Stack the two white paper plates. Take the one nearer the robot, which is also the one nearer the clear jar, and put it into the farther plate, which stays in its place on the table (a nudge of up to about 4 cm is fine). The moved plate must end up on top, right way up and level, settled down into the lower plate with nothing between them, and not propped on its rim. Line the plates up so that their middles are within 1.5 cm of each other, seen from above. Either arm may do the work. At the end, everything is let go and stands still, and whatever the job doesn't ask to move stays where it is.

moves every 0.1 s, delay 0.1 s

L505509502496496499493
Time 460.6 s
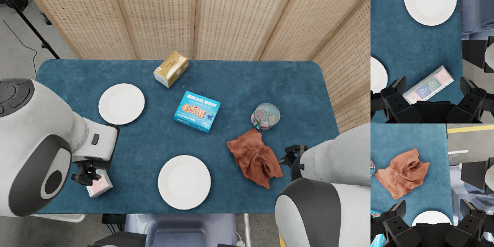C569 R564636261500600498491498400085e554550145 L442638274501600496489496401085e429549160

L510517505492492497493
L518529508486487495485
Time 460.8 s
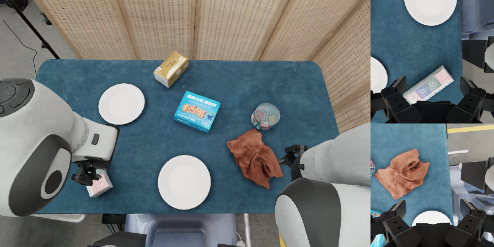C569 R564636261500600498491498400085e554550145 L442639274501600495490495401081e430549161

L524539513482484494491
L527543517480483494484
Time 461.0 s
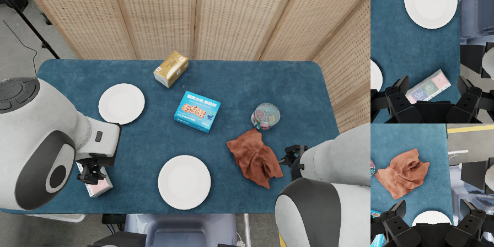C569 R564636261500600498491498400085e554550145 L445642274504599491496491401073e430547165

L528545520479483494492
L529545521478482494484
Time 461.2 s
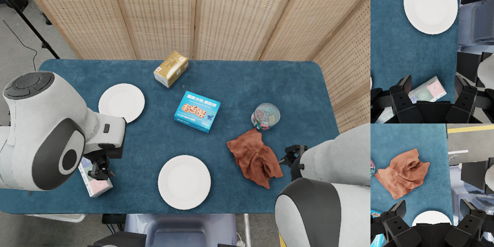C569 R564636261500600498491498400085e554550145 L449649276510598480505480402061e431544177

L530544521479482494491
L530543520479482494484
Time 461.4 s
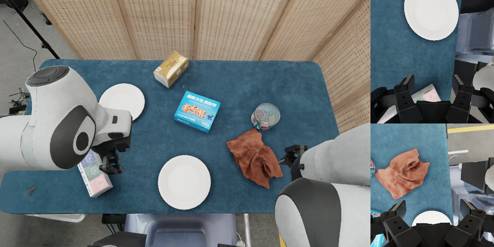C569 R564636261500600498491498400085e554550145 L452654277514596474511472405056e432542185

L529542519479482494491
L528541517479482494484
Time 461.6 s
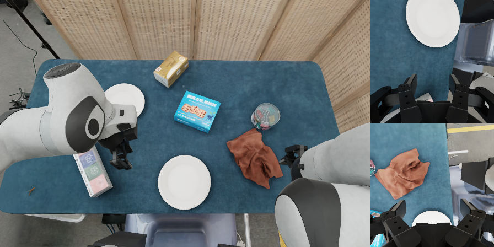C569 R564636261500600498491498400085e554550145 L457662280521591465520461410044e434542200

L527541516479482494491
L526541515478482494485
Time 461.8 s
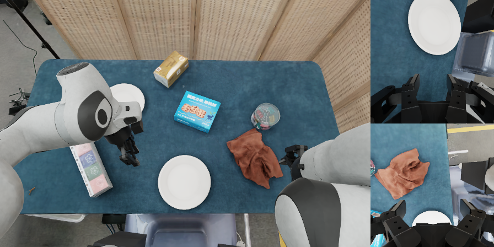C569 R564636261500600498491498400085e554550145 L460667282527587459526452416036e435543210

L525541515478482494493
L524542515478482494492
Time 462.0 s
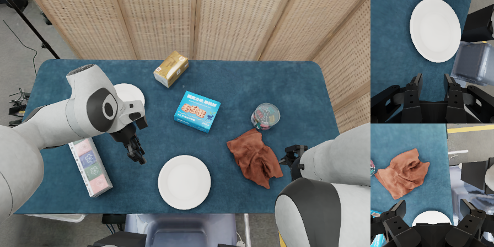C569 R564636261500600498491498400085e554550145 L464673284534582454532444424029e436546219

L522542515479483494500
L515531512484488495500
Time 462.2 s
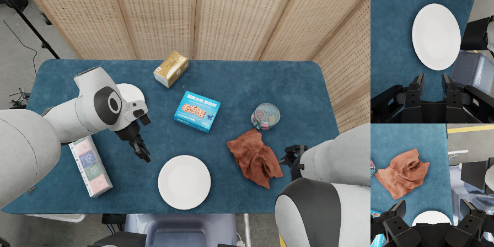C569 R564636261500600498491498400085e554550145 L468679285541576450536436432027e437550228

L513528511485489495500
L512524510487489496500
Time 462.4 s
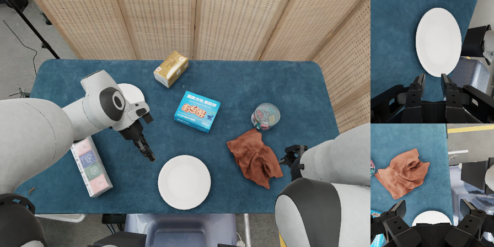C569 R564636261500600498491498400085e554550145 L469684287544572447537431438027e437553235

L512521509488489496500
L510519508489490496500
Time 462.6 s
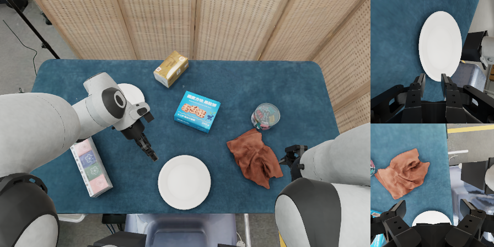C569 R564636261500600498491498400085e554550145 L470687287547569446539428442027e437555239

L509517507490491496500
L508515506491493497500
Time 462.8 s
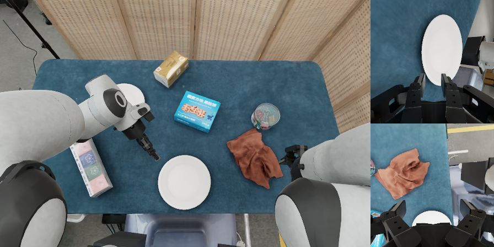C569 R564636261500600498491498400085e554550145 L472689288551567445540426447027e437558242

L507513506491493497500
L507511505492494497500
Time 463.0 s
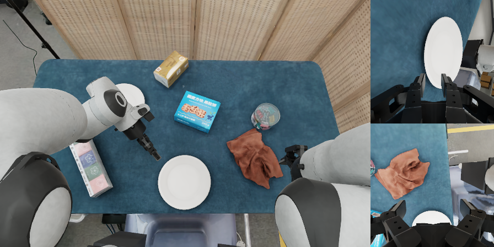C569 R564636261500600498491498400085e554550145 L472692289553564445541423451027e437560245

L507510505492494497500
L507510505493494497500
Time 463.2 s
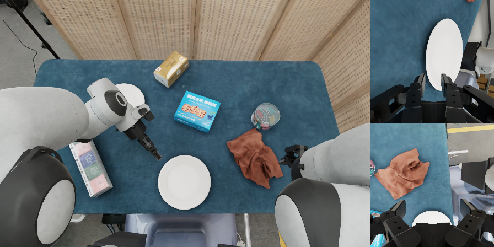C569 R564636261500600498491498400085e554550145 L473693289555562444541422454027e437562247

L507509504493494498500
L506507503494496498500
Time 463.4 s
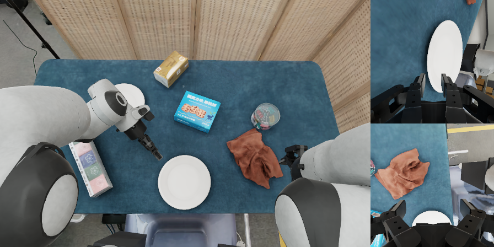C569 R564636261500600498491498400085e554550145 L473694289556561444542421455027e437563248

L505504503495497498500
L505502503496497498500
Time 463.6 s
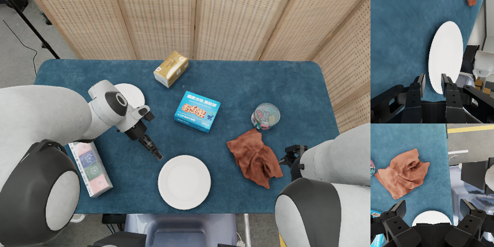C569 R564636261500600498491498400085e554550145 L473695289557560444542420457027e437564249

L504501503497497498500
L504501502497497498500
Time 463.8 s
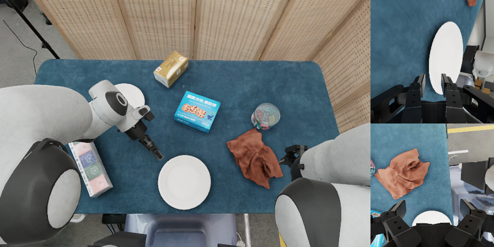C569 R564636261500600498491498400085e554550145 L474695290557560444542420457027e437564250

L504501502497498498500
L503501502497498499500
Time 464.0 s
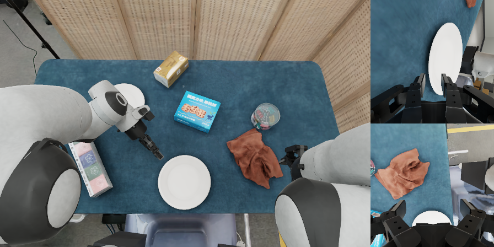C569 R564636261500600498491498400085e554550145 L474695290558559444542419459027e436564250

L503502502
L502502501
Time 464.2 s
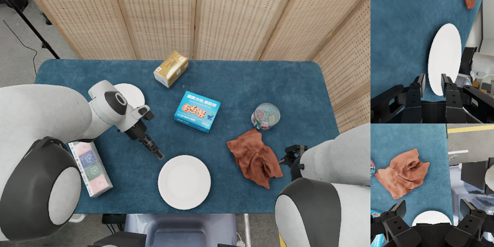C569 R564636261500600498491498400085e554550145 L474695290559558444542418460027e436565251

hold
hold
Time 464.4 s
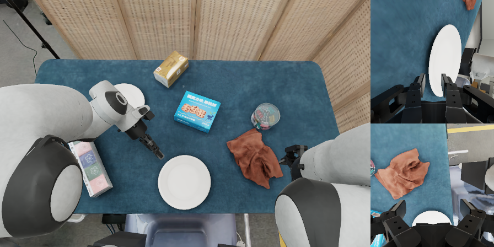C569 R564636261500600498491498400085e554550145 L475696290559557443542418461027e436565251

hold
hold
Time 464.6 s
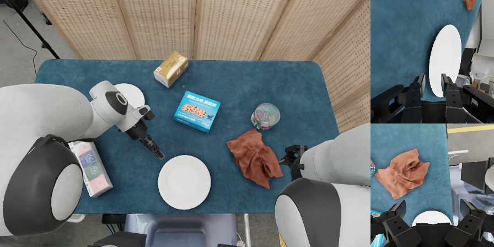C569 R564636261500600498491498400085e554550145 L475696290559557443542418461027e436566252

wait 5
L505502495
L509506491
L509507490
L509510488
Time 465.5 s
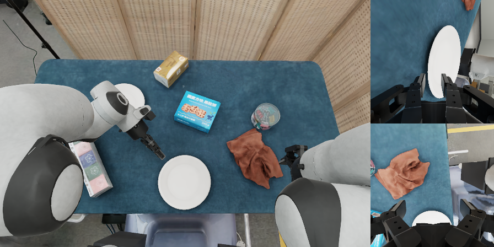C569 R564636261500600498491498400085e554550145 L476696290560557443541418461027e436566252

L508512489
L507512490
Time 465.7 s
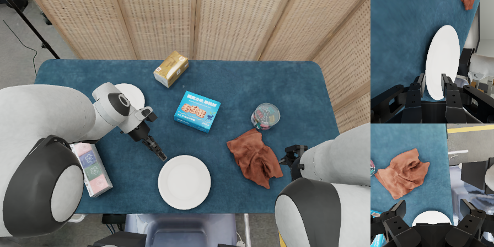C569 R564636261500600498491498400085e554550145 L477696288560556443541417462027e437566252

L506512491
L505513492
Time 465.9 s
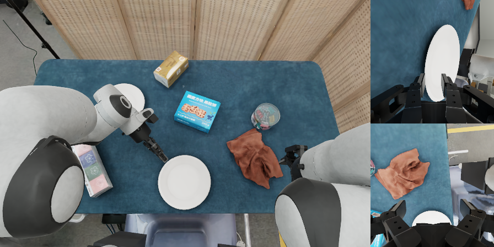C569 R564636261500600498491498400085e554550145 L479697287560556443541417462027e437566252

L505514492
L504515494
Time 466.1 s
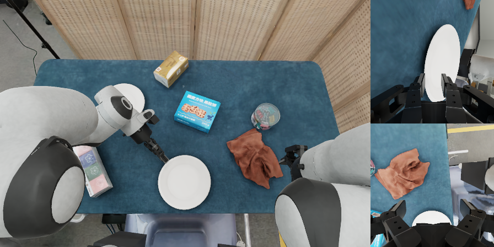C569 R564636261500600498491498400085e554550145 L479698287560556443541417462027e437566252

L503514494
L501512496
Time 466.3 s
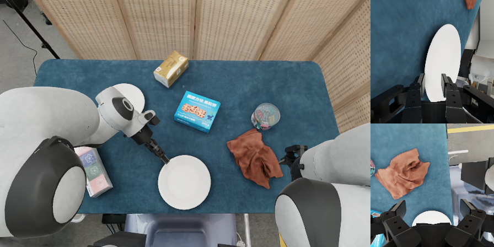C569 R564636261500600498491498400085e554550145 L480699286560556443541417462027e437566252

L501510496
L500509497
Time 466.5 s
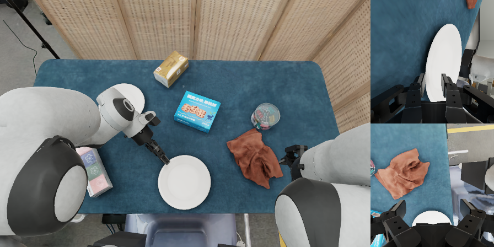C569 R564636261500600498491498400085e554550145 L480699286560556443542417463027e437566252

L500509497
L500508497
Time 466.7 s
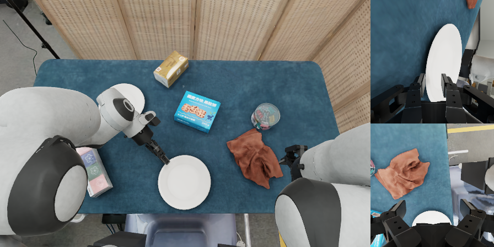C569 R564636261500600498491498400085e554550145 L480700286560556443542417462027e438566252

L501507497
L500505498
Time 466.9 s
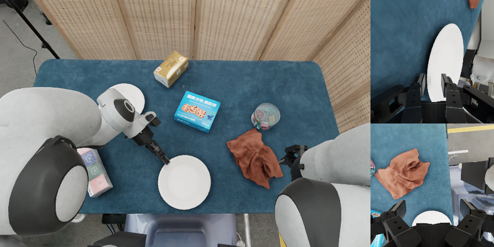C569 R564636261500600498491498400085e554550145 L480701285559557443542418462027e438566252

L499503499
L498501500
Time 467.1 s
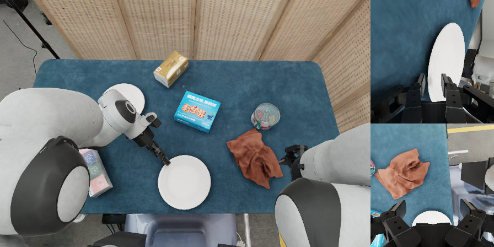C569 R564636261500600498491498400085e554550145 L481701285559557443542418461027e438567252

L498500501
L498499501
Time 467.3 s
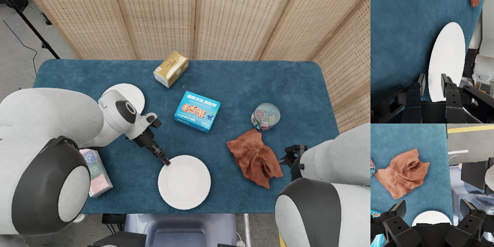C569 R564636261500600498491498400085e554550145 L480702285559557443542418461027e438567252

hold
hold
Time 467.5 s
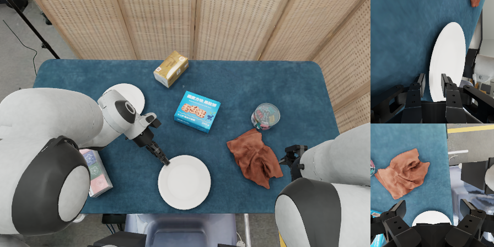C569 R564636261500600498491498400085e554550145 L480702285559557444542418461027e438567252

hold
hold
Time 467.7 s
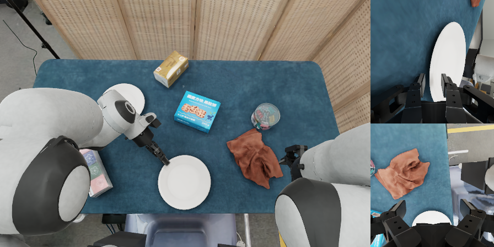C569 R564636261500600498491498400085e554550145 L480702285559558444542418461027e438567252

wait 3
L502499498
L505499496
L507499494
L508500492
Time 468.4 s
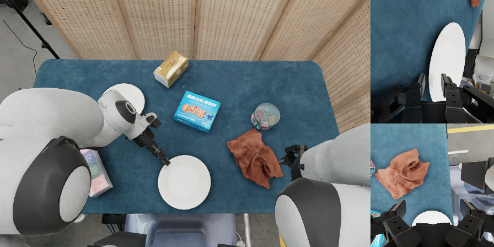C569 R564636261500600498491498400085e554550145 L481702285559557443542418461027e439567252

L508501490
L507501490
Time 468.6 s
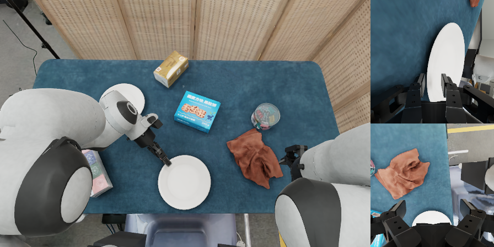C569 R564636261500600498491498400085e554550145 L482702284559557443541418461027e439567252

L505501493
L503500495
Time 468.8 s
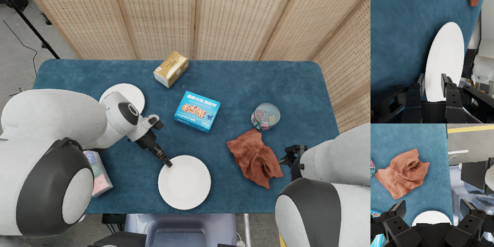C569 R564636261500600498491498400085e554550145 L483702283559557443541418461027e440567252

L502500495501500500473
L502500495501500501473
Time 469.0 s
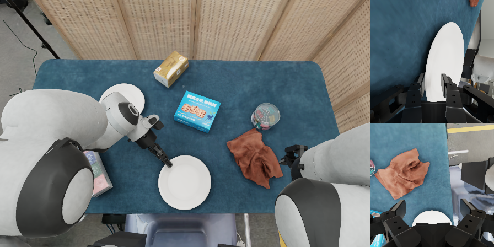C569 R564636261500600498491498400085e554550145 L483702283560557443541418461026e440567252

L502500495501500501475
L502500496501500501490
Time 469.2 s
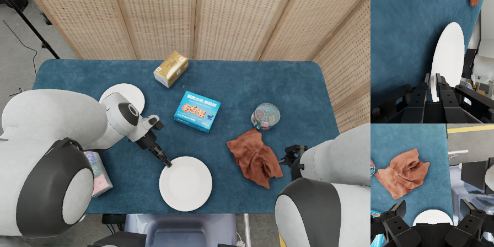C569 R564636261500600498491498400085e554550145 L483702283560556443541417462008e440566252

L502500497501500501493
L501500498501500501493
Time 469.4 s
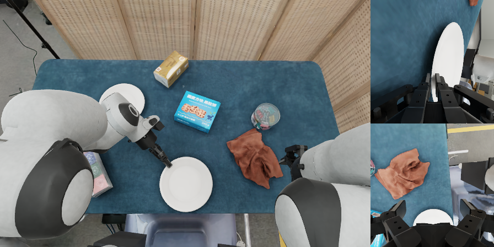C569 R564636261500600498491498400085e554550145 L483702282560557443541418461007e440566252

L500501499501500501493
hold
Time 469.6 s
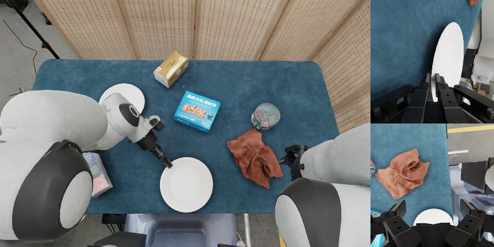C569 R564636261500600498491498400085e554550145 L484701282559557443541418461007e440566251

L499502500
L499502500
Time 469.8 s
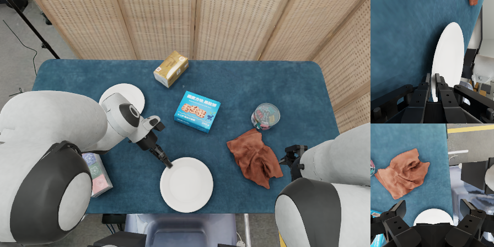C569 R564636261500600498491498400085e554550145 L484701282559558444542418460007e440565251

L499502500
L500496500
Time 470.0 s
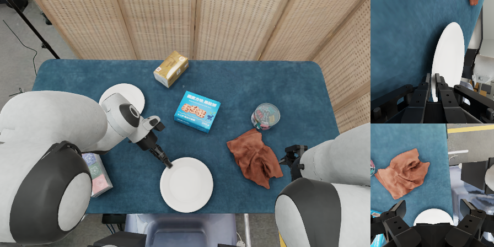C569 R564636261500600498491498400085e554550145 L484702282559558444542418460007e440565251

L500489499
L502473498
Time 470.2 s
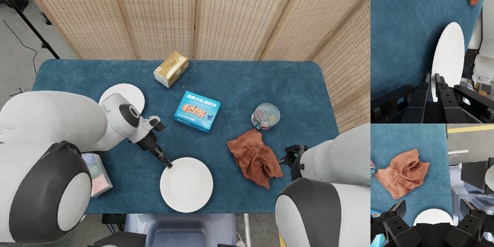C569 R564636261500600498491498400085e554550145 L484701282559558444542418460007e440565251

L503457497
L504436495
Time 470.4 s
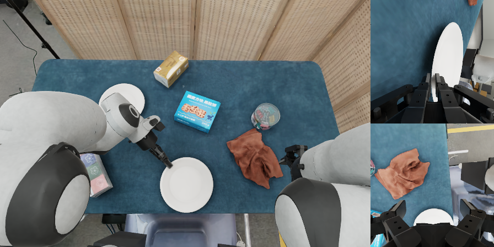C569 R564636261500600498491498400085e554550145 L484699282559558444542418460006e439563248

L504420494
L498413497499499501495
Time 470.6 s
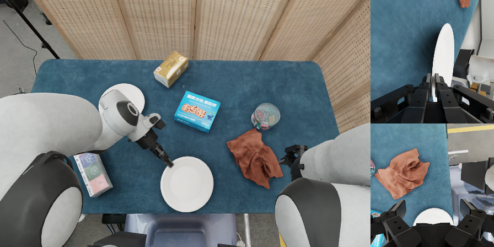C569 R564636261500600498491498400085e554550145 L485692282560557444541418460005e439560245

L491412500499499501500
L478431508498496501500
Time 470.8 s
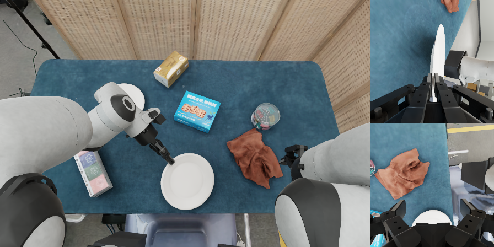C569 R564636261500600498491498400085e554550145 L487677282561558446542419460004e438553235

L467451516498493501496
L460469522497492501496
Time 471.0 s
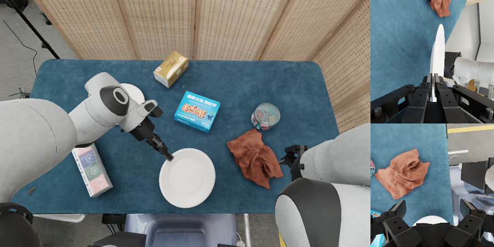C569 R564636261500600498491498400085e554550145 L484668285562559449544419460004e436550230

L467482517496494500496
L468487520495494500496
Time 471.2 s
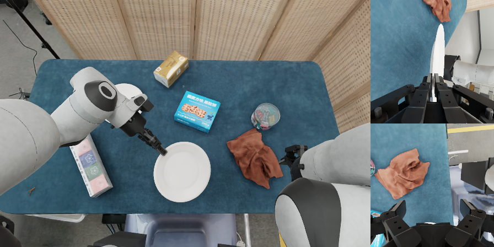C569 R564636261500600498491498400085e554550145 L478666288565559453546419462004e435549228

L468488524496494500496
L465488530496493500496
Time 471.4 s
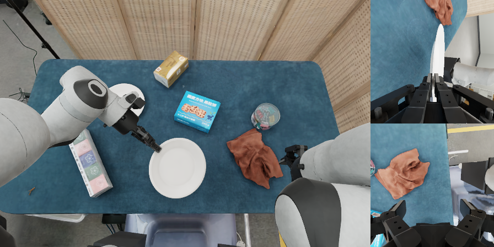C569 R564636261500600498491498400085e554550145 L474665291567559456547420464004e433549228

L470489526496495500496
L469491528495495499496
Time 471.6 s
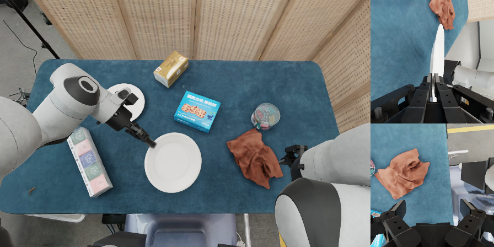C569 R564636261500600498491498400085e554550145 L470664294569560458549420466004e432549228

L467493530495495499496
L464495534495493499496
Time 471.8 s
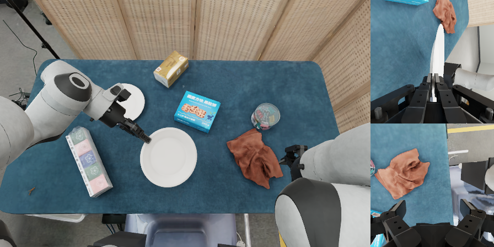C569 R564636261500600498491498400085e554550145 L465663298571560462550420468004e431550230

L470495528495495499496
L469496529495494499496
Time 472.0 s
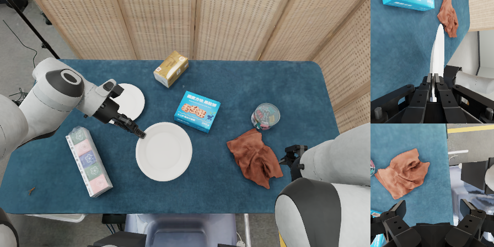C569 R564636261500600498491498400085e554550145 L460664303572560465552420470004e429551232

L469496530495494499496
L466496534495493498496
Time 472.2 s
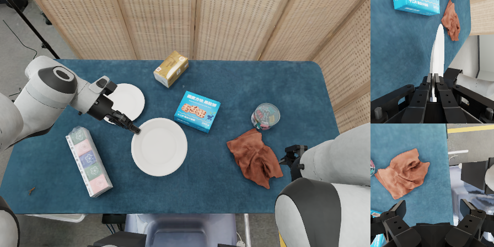C569 R564636261500600498491498400085e554550145 L456664305573560467553420472004e428552234

L472495529495494498496
L471496531495493497496
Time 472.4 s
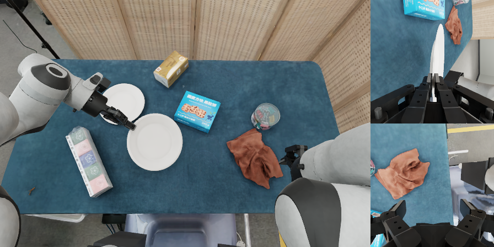C569 R564636261500600498491498400085e554550145 L450664310574560470555420475004e426554236

L470496533496492497496
L467497536496491497496
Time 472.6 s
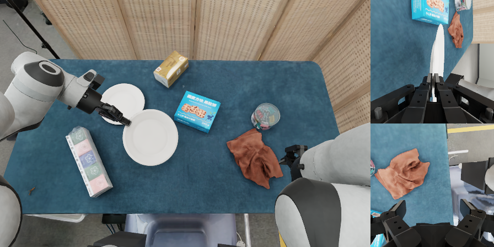C569 R564636261500600498491498400085e554550145 L447665313575560472556420477004e425555238

L472496529496494497496
L471497530496494497496
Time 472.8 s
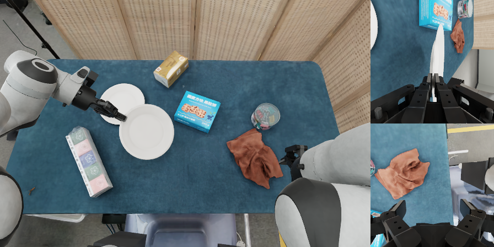C569 R564636261500600498491498400085e554550145 L443665317576560476557420479004e424557240

L470498532496493497496
L467498536496491497496
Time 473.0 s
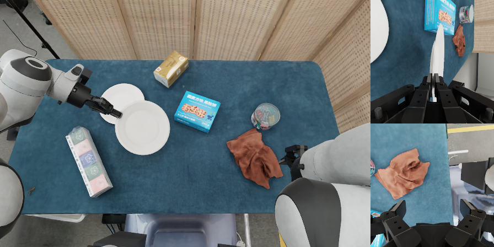C569 R564636261500600498491498400085e554550145 L438666321577560479557420482004e422559242

L472498529496493497496
L471499530496494497496
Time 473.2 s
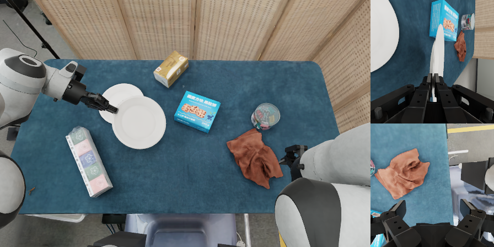C569 R564636261500600498491498400085e554550145 L432667327578560484558420485004e420561245

L469500531497493497496
L466500535497492497496
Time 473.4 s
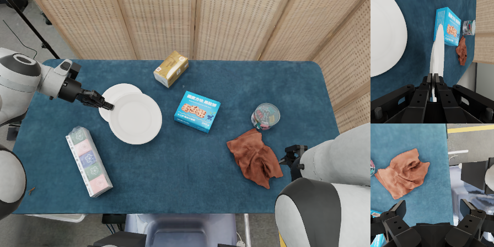C569 R564636261500600498491498400085e554550145 L428668330579560487559420488004e418563247

L472499529497494497496
L471500529496494497496
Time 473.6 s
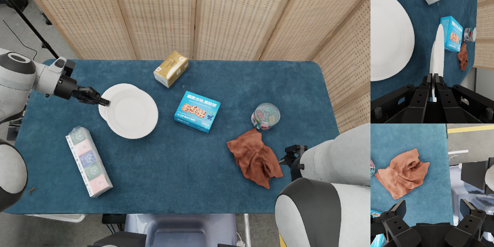C569 R564636261500600498491498400085e554550145 L423669335580560491559420490004e416566249

L471501530496494497496
L471501531497494497496
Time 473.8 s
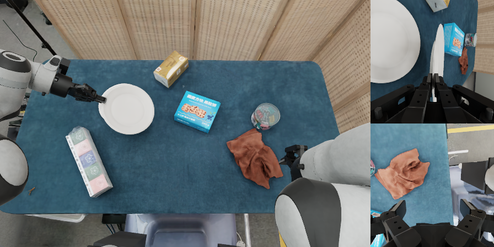C569 R564636261500600498491498400085e554550145 L420669338580560494559420493004e414568251

L472501528497495497496
L481499520497497497496
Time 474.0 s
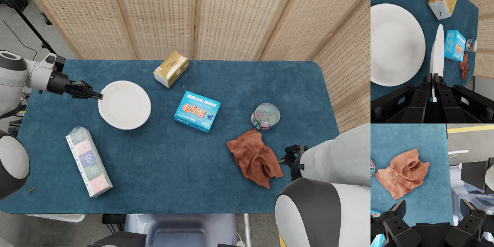C569 R564636261500600498491498400085e554550145 L415671342580560498560420495004e412571253

L484498516497498497496
L487497515497498497496
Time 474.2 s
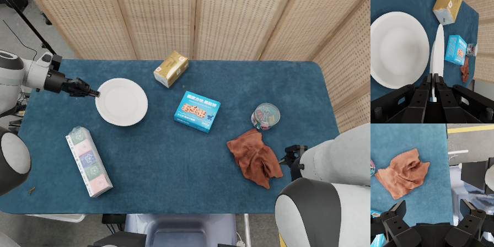C569 R564636261500600498491498400085e554550145 L413672345580559499559420497004e411573254

L487496514497498497496
L488496513497499497496
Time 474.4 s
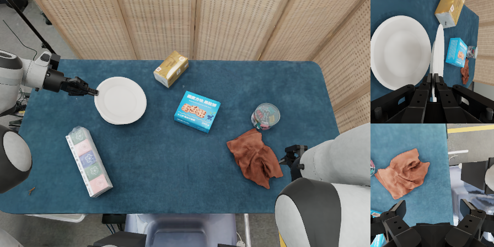C569 R564636261500600498491498400085e554550145 L411672346581559501559420498004e410575255

L489496511497499497496
L490496510497500497496
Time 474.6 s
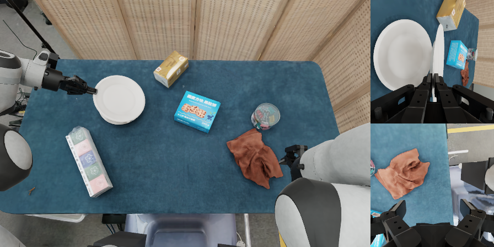C569 R564636261500600498491498400085e554550145 L409672348581559502559419499004e409576256

L491496509497500498496
L491496509497500498496
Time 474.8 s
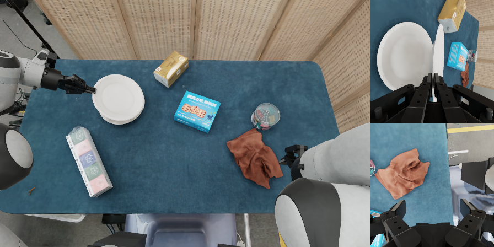C569 R564636261500600498491498400085e554550145 L408673349581559502559419500004e408577256

L492496508498500497496
L494495506498500497496
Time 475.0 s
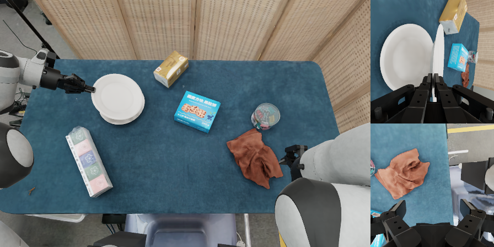C569 R564636261500600498491498400085e554550145 L407673350580559503559419500004e408578257

L496495504498501497496
L498494502497501498496
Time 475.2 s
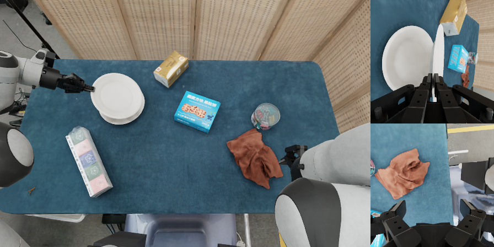C569 R564636261500600498491498400085e554550145 L406674350581559504559419500004e407578257

L499493502497502498496
L499493502497502498496
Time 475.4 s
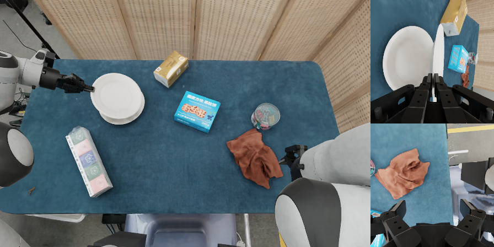C569 R564636261500600498491498400085e554550145 L406674350581559504559419501004e407578257

L499493502498502498496
L499495502498501498496
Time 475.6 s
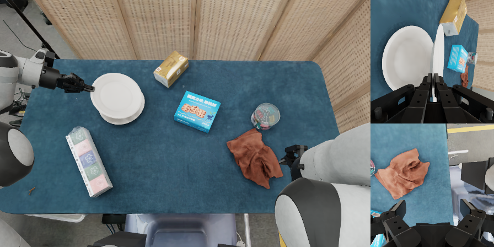C569 R564636261500600498491498400085e554550145 L406673350581558503558419501004e407579257

L499497502
hold
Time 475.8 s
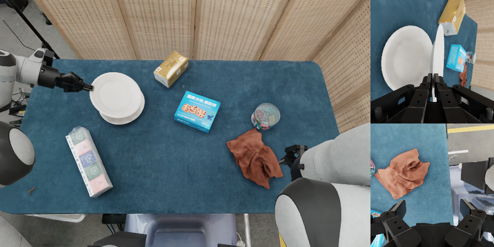C569 R564636261500600498491498400085e554550145 L406672351582558502558418501004e407580258

hold
hold
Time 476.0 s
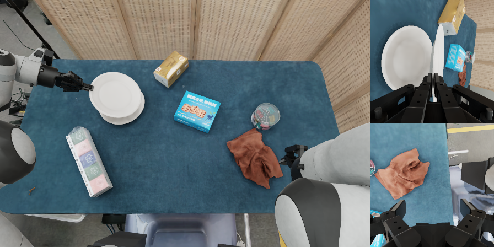C569 R564636261500600498491498400085e554550145 L406672351582557502557418502004e407580258

hold
hold
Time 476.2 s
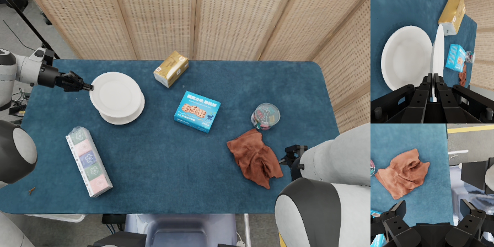C569 R564636261500600498491498400085e554550145 L406672351582557502557418502004e407581258

hold
hold
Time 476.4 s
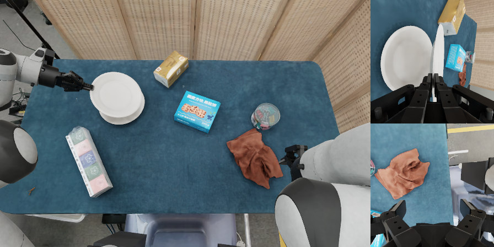C569 R564636261500600498491498400085e554550145 L406672351582557502557418502004e407581258

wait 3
L499513500
L498527501
L498532501
L497533502
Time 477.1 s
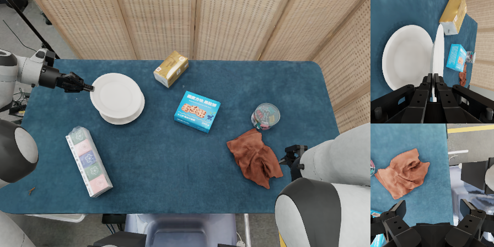C569 R564636261500600498491498400085e554550145 L406676351582557501557418504004e407582259

L497526503
L496518504503501501496
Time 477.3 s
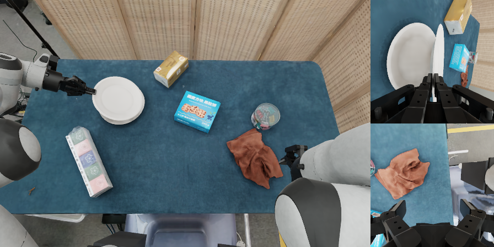C569 R564636261500600498491498400085e554550145 L406679350582557501557418505004e406584260

L496510505504501501514
L497505505504501501507
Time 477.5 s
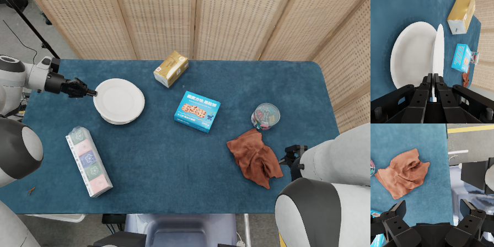C569 R564636261500600498491498400085e554550145 L406682350582557501557418505004e406585261

L497504505504501500507
L497504505503501500500
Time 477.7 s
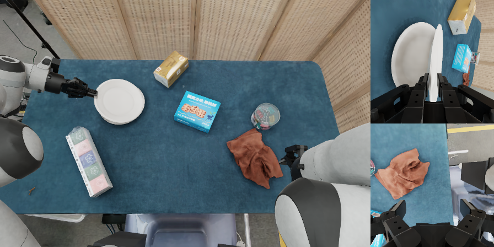C569 R564636261500600498491498400085e554550145 L406682350582557501557418505013e406585261

L497504504503501500500
L497504504503501500500
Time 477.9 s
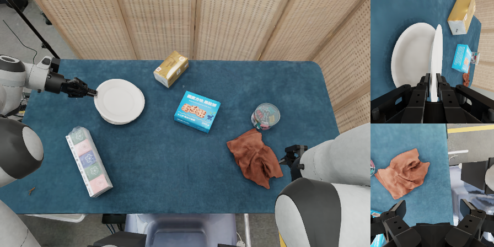C569 R564636261500600498491498400085e554550145 L406682351582557501557418504011e406585261

L498504503503501500500
L499503503
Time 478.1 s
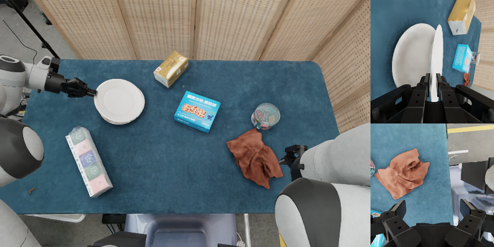C569 R564636261500600498491498400085e554550145 L405682351582557501557418503011e406586261

L500502502
hold
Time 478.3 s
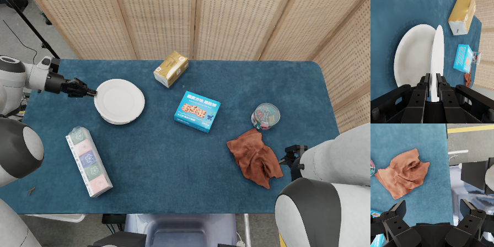C569 R564636261500600498491498400085e554550145 L405683351582557502557418502011e406586261

hold
L497509500
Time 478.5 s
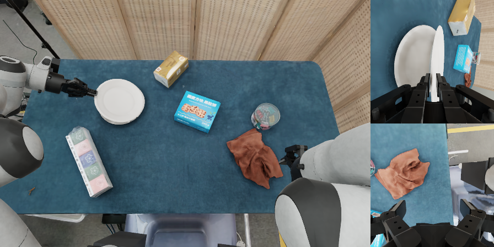C569 R564636261500600498491498400085e554550145 L405683351582557502557418502011e405586261

L494519500
L493527499
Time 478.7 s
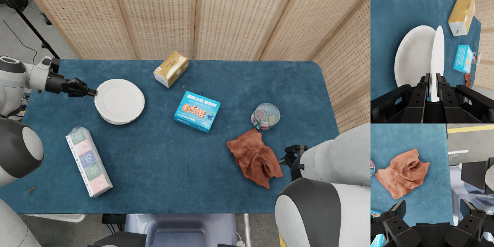C569 R564636261500600498491498400085e554550145 L405684351582557502557418502011e405587261

L493529499
L494526500
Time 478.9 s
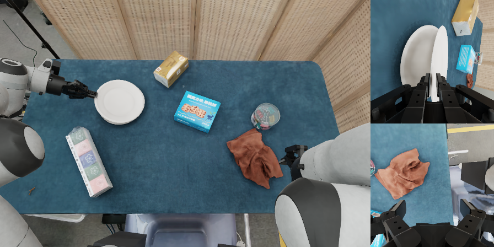C569 R564636261500600498491498400085e554550145 L403689351582557502557418502011e404590262

L496518501
L497513502
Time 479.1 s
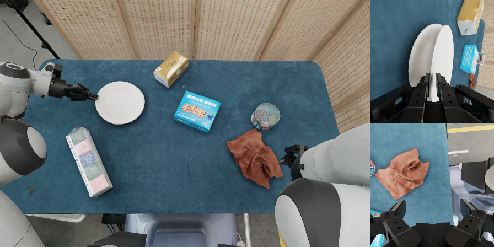C569 R564636261500600498491498400085e554550145 L403693351582557502557418502011e403592263

L498510502
L499509501
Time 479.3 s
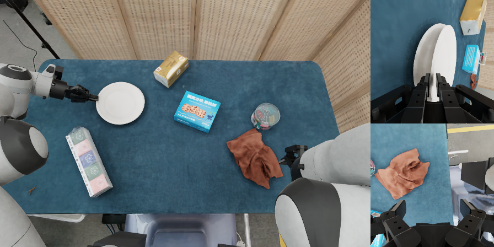C569 R564636261500600498491498400085e554550145 L402694351582557502557418502011e403594264

L499509501
L499509500
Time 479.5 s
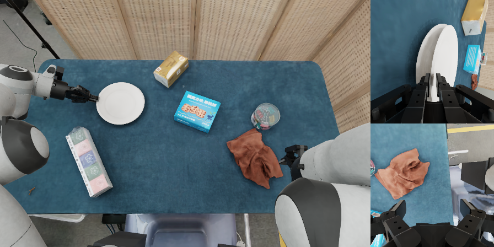C569 R564636261500600498491498400085e554550145 L402696351582557502557418502011e402595264

L499510501
L499508501
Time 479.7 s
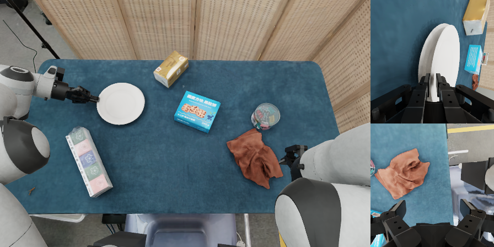C569 R564636261500600498491498400085e554550145 L402697351582557502557418502011e402596264

L499506501
L499503501
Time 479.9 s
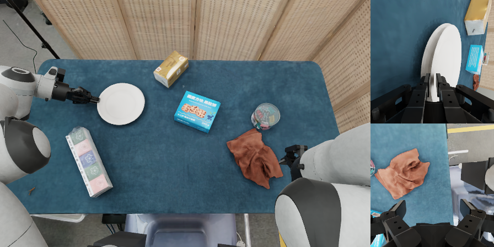C569 R564636261500600498491498400085e554550145 L402698351582557502557418502011e402597264

hold
hold
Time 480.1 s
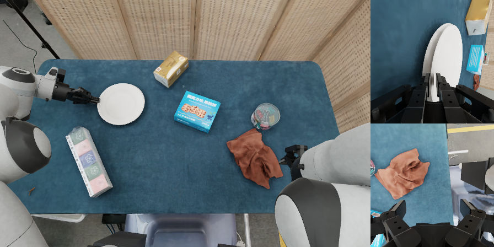C569 R564636261500600498491498400085e554550145 L402699351582557502557418502011e402597265

L493498500500500500506
L486498500500500500506
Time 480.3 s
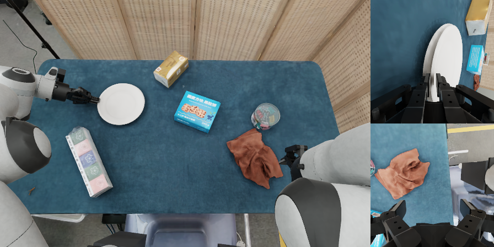C569 R564636261500600498491498400085e554550145 L402699351582557502557418502011e402597264

L482490499500500500519
L481483498499501500513
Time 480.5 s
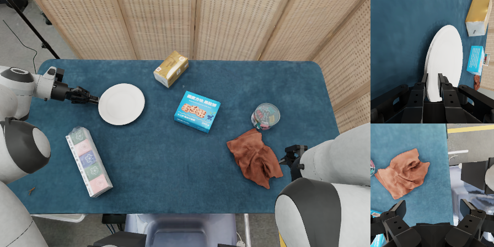C569 R564636261500600498491498400085e554550145 L399698352582557503557418501018e401598264

L484471496499501500530
L488462496498502500519
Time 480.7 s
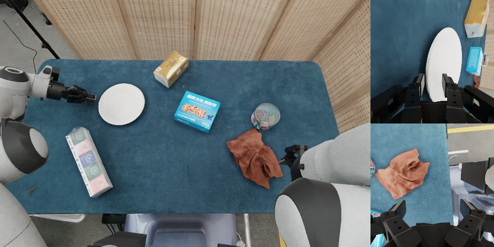C569 R564636261500600498491498400085e554550145 L397696352582557504557418501031e399598264

L491455494497502501535
L492450493496501501524
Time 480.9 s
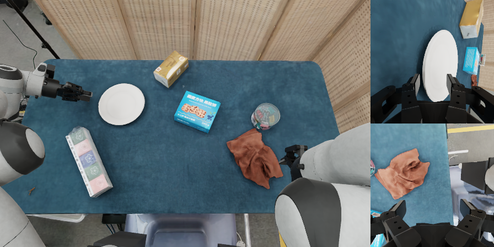C569 R564636261500600498491498400085e554550145 L395692353583556505556417499046e399597263

L492449491495501502536
L491450489495501503525
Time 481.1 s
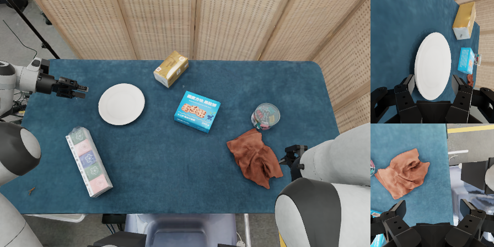C569 R564636261500600498491498400085e554550145 L394684354583555505555417498064e398594262

L493465488495501503516
L496480488494501503500
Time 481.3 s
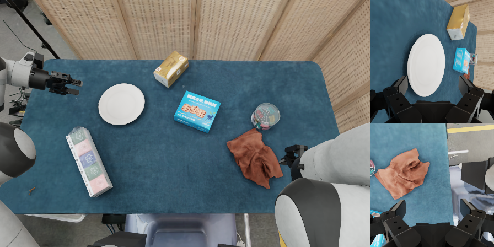C569 R564636261500600498491498400085e554550145 L392676354583556505556417498085e398591260

L499493488494501502500
L501500488494501502500
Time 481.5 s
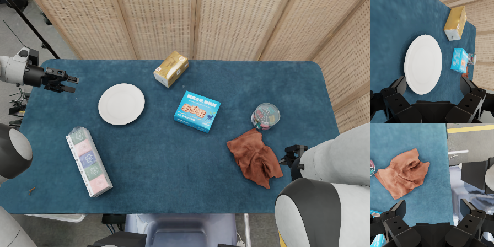C569 R564636261500600498491498400085e554550145 L392674354583556506556417498085e398590260

L501501488494501502500
L500501488494501502500
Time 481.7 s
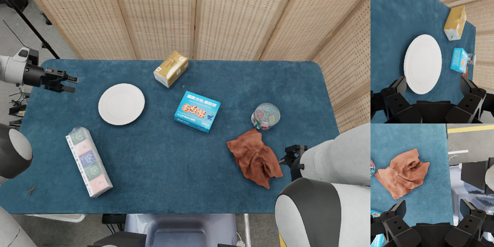C569 R564636261500600498491498400085e554550145 L392674354583556505556417499085e398589259

L501500490496501501500
L501499493497501501500
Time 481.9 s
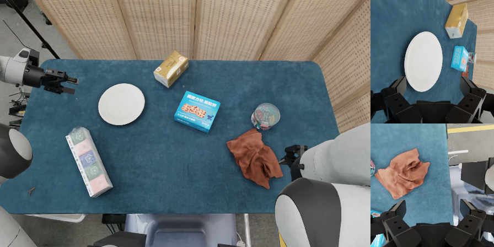C569 R564636261500600498491498400085e554550145 L391674352582557503557418501085e398589259

L501498496
L501498498
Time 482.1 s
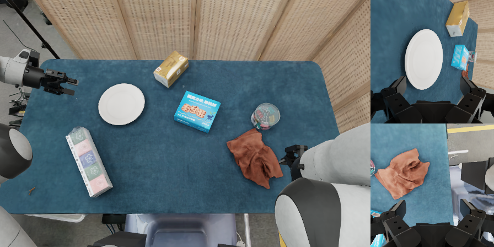C569 R564636261500600498491498400085e554550145 L391674351582557502557418501085e398589260

L501498499
L501498499
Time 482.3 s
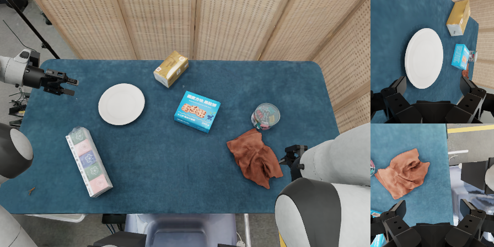C569 R564636261500600498491498400085e554550145 L392674351582557501557418502085e399589260

hold
hold
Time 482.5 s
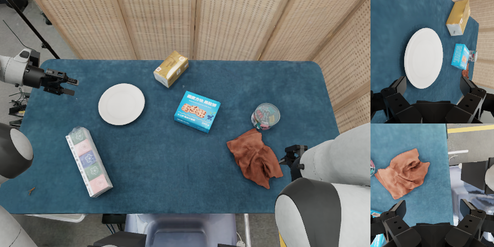C569 R564636261500600498491498400085e554550145 L392674351582557501557418502085e399589259

hold
hold
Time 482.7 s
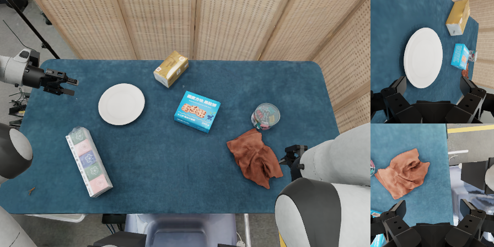C569 R564636261500600498491498400085e554550145 L392674351582557501557418502085e399589259

hold
hold
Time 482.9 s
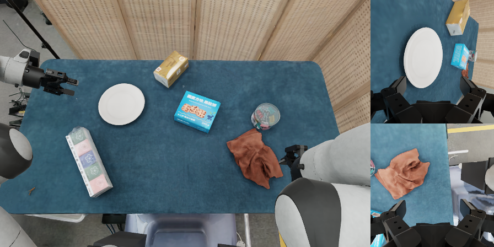C569 R564636261500600498491498400085e554550145 L392674351582557501557418502085e399588259

hold
hold
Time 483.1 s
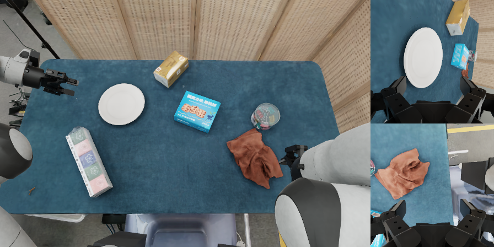C569 R564636261500600498491498400085e554550145 L392674351582557501557418502085e399588259

hold
hold
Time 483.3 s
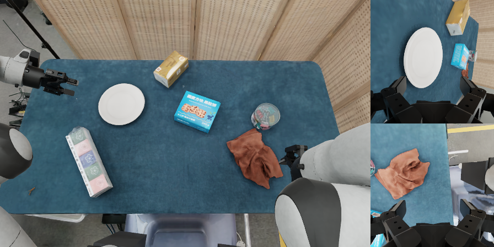C569 R564636261500600498491498400085e554550145 L392674351582557501557418502085e399588259

hold
hold
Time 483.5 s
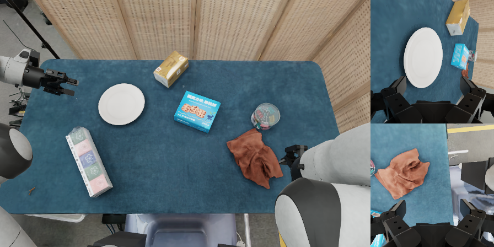C569 R564636261500600498491498400085e554550145 L392674351582557501557418502085e399588259

hold
hold
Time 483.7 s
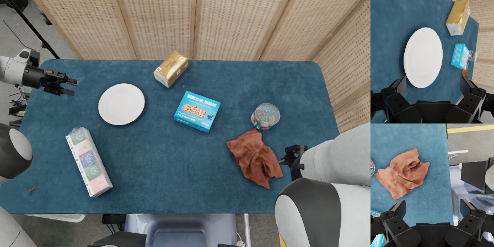C569 R564636261500600498491498400085e554550145 L392674351582557501557418502085e399588259

hold
hold
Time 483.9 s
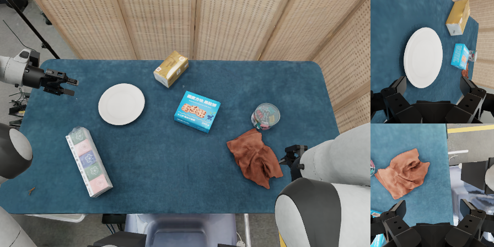C569 R564636261500600498491498400085e554550145 L392674351582557501557418502085e399588259

done
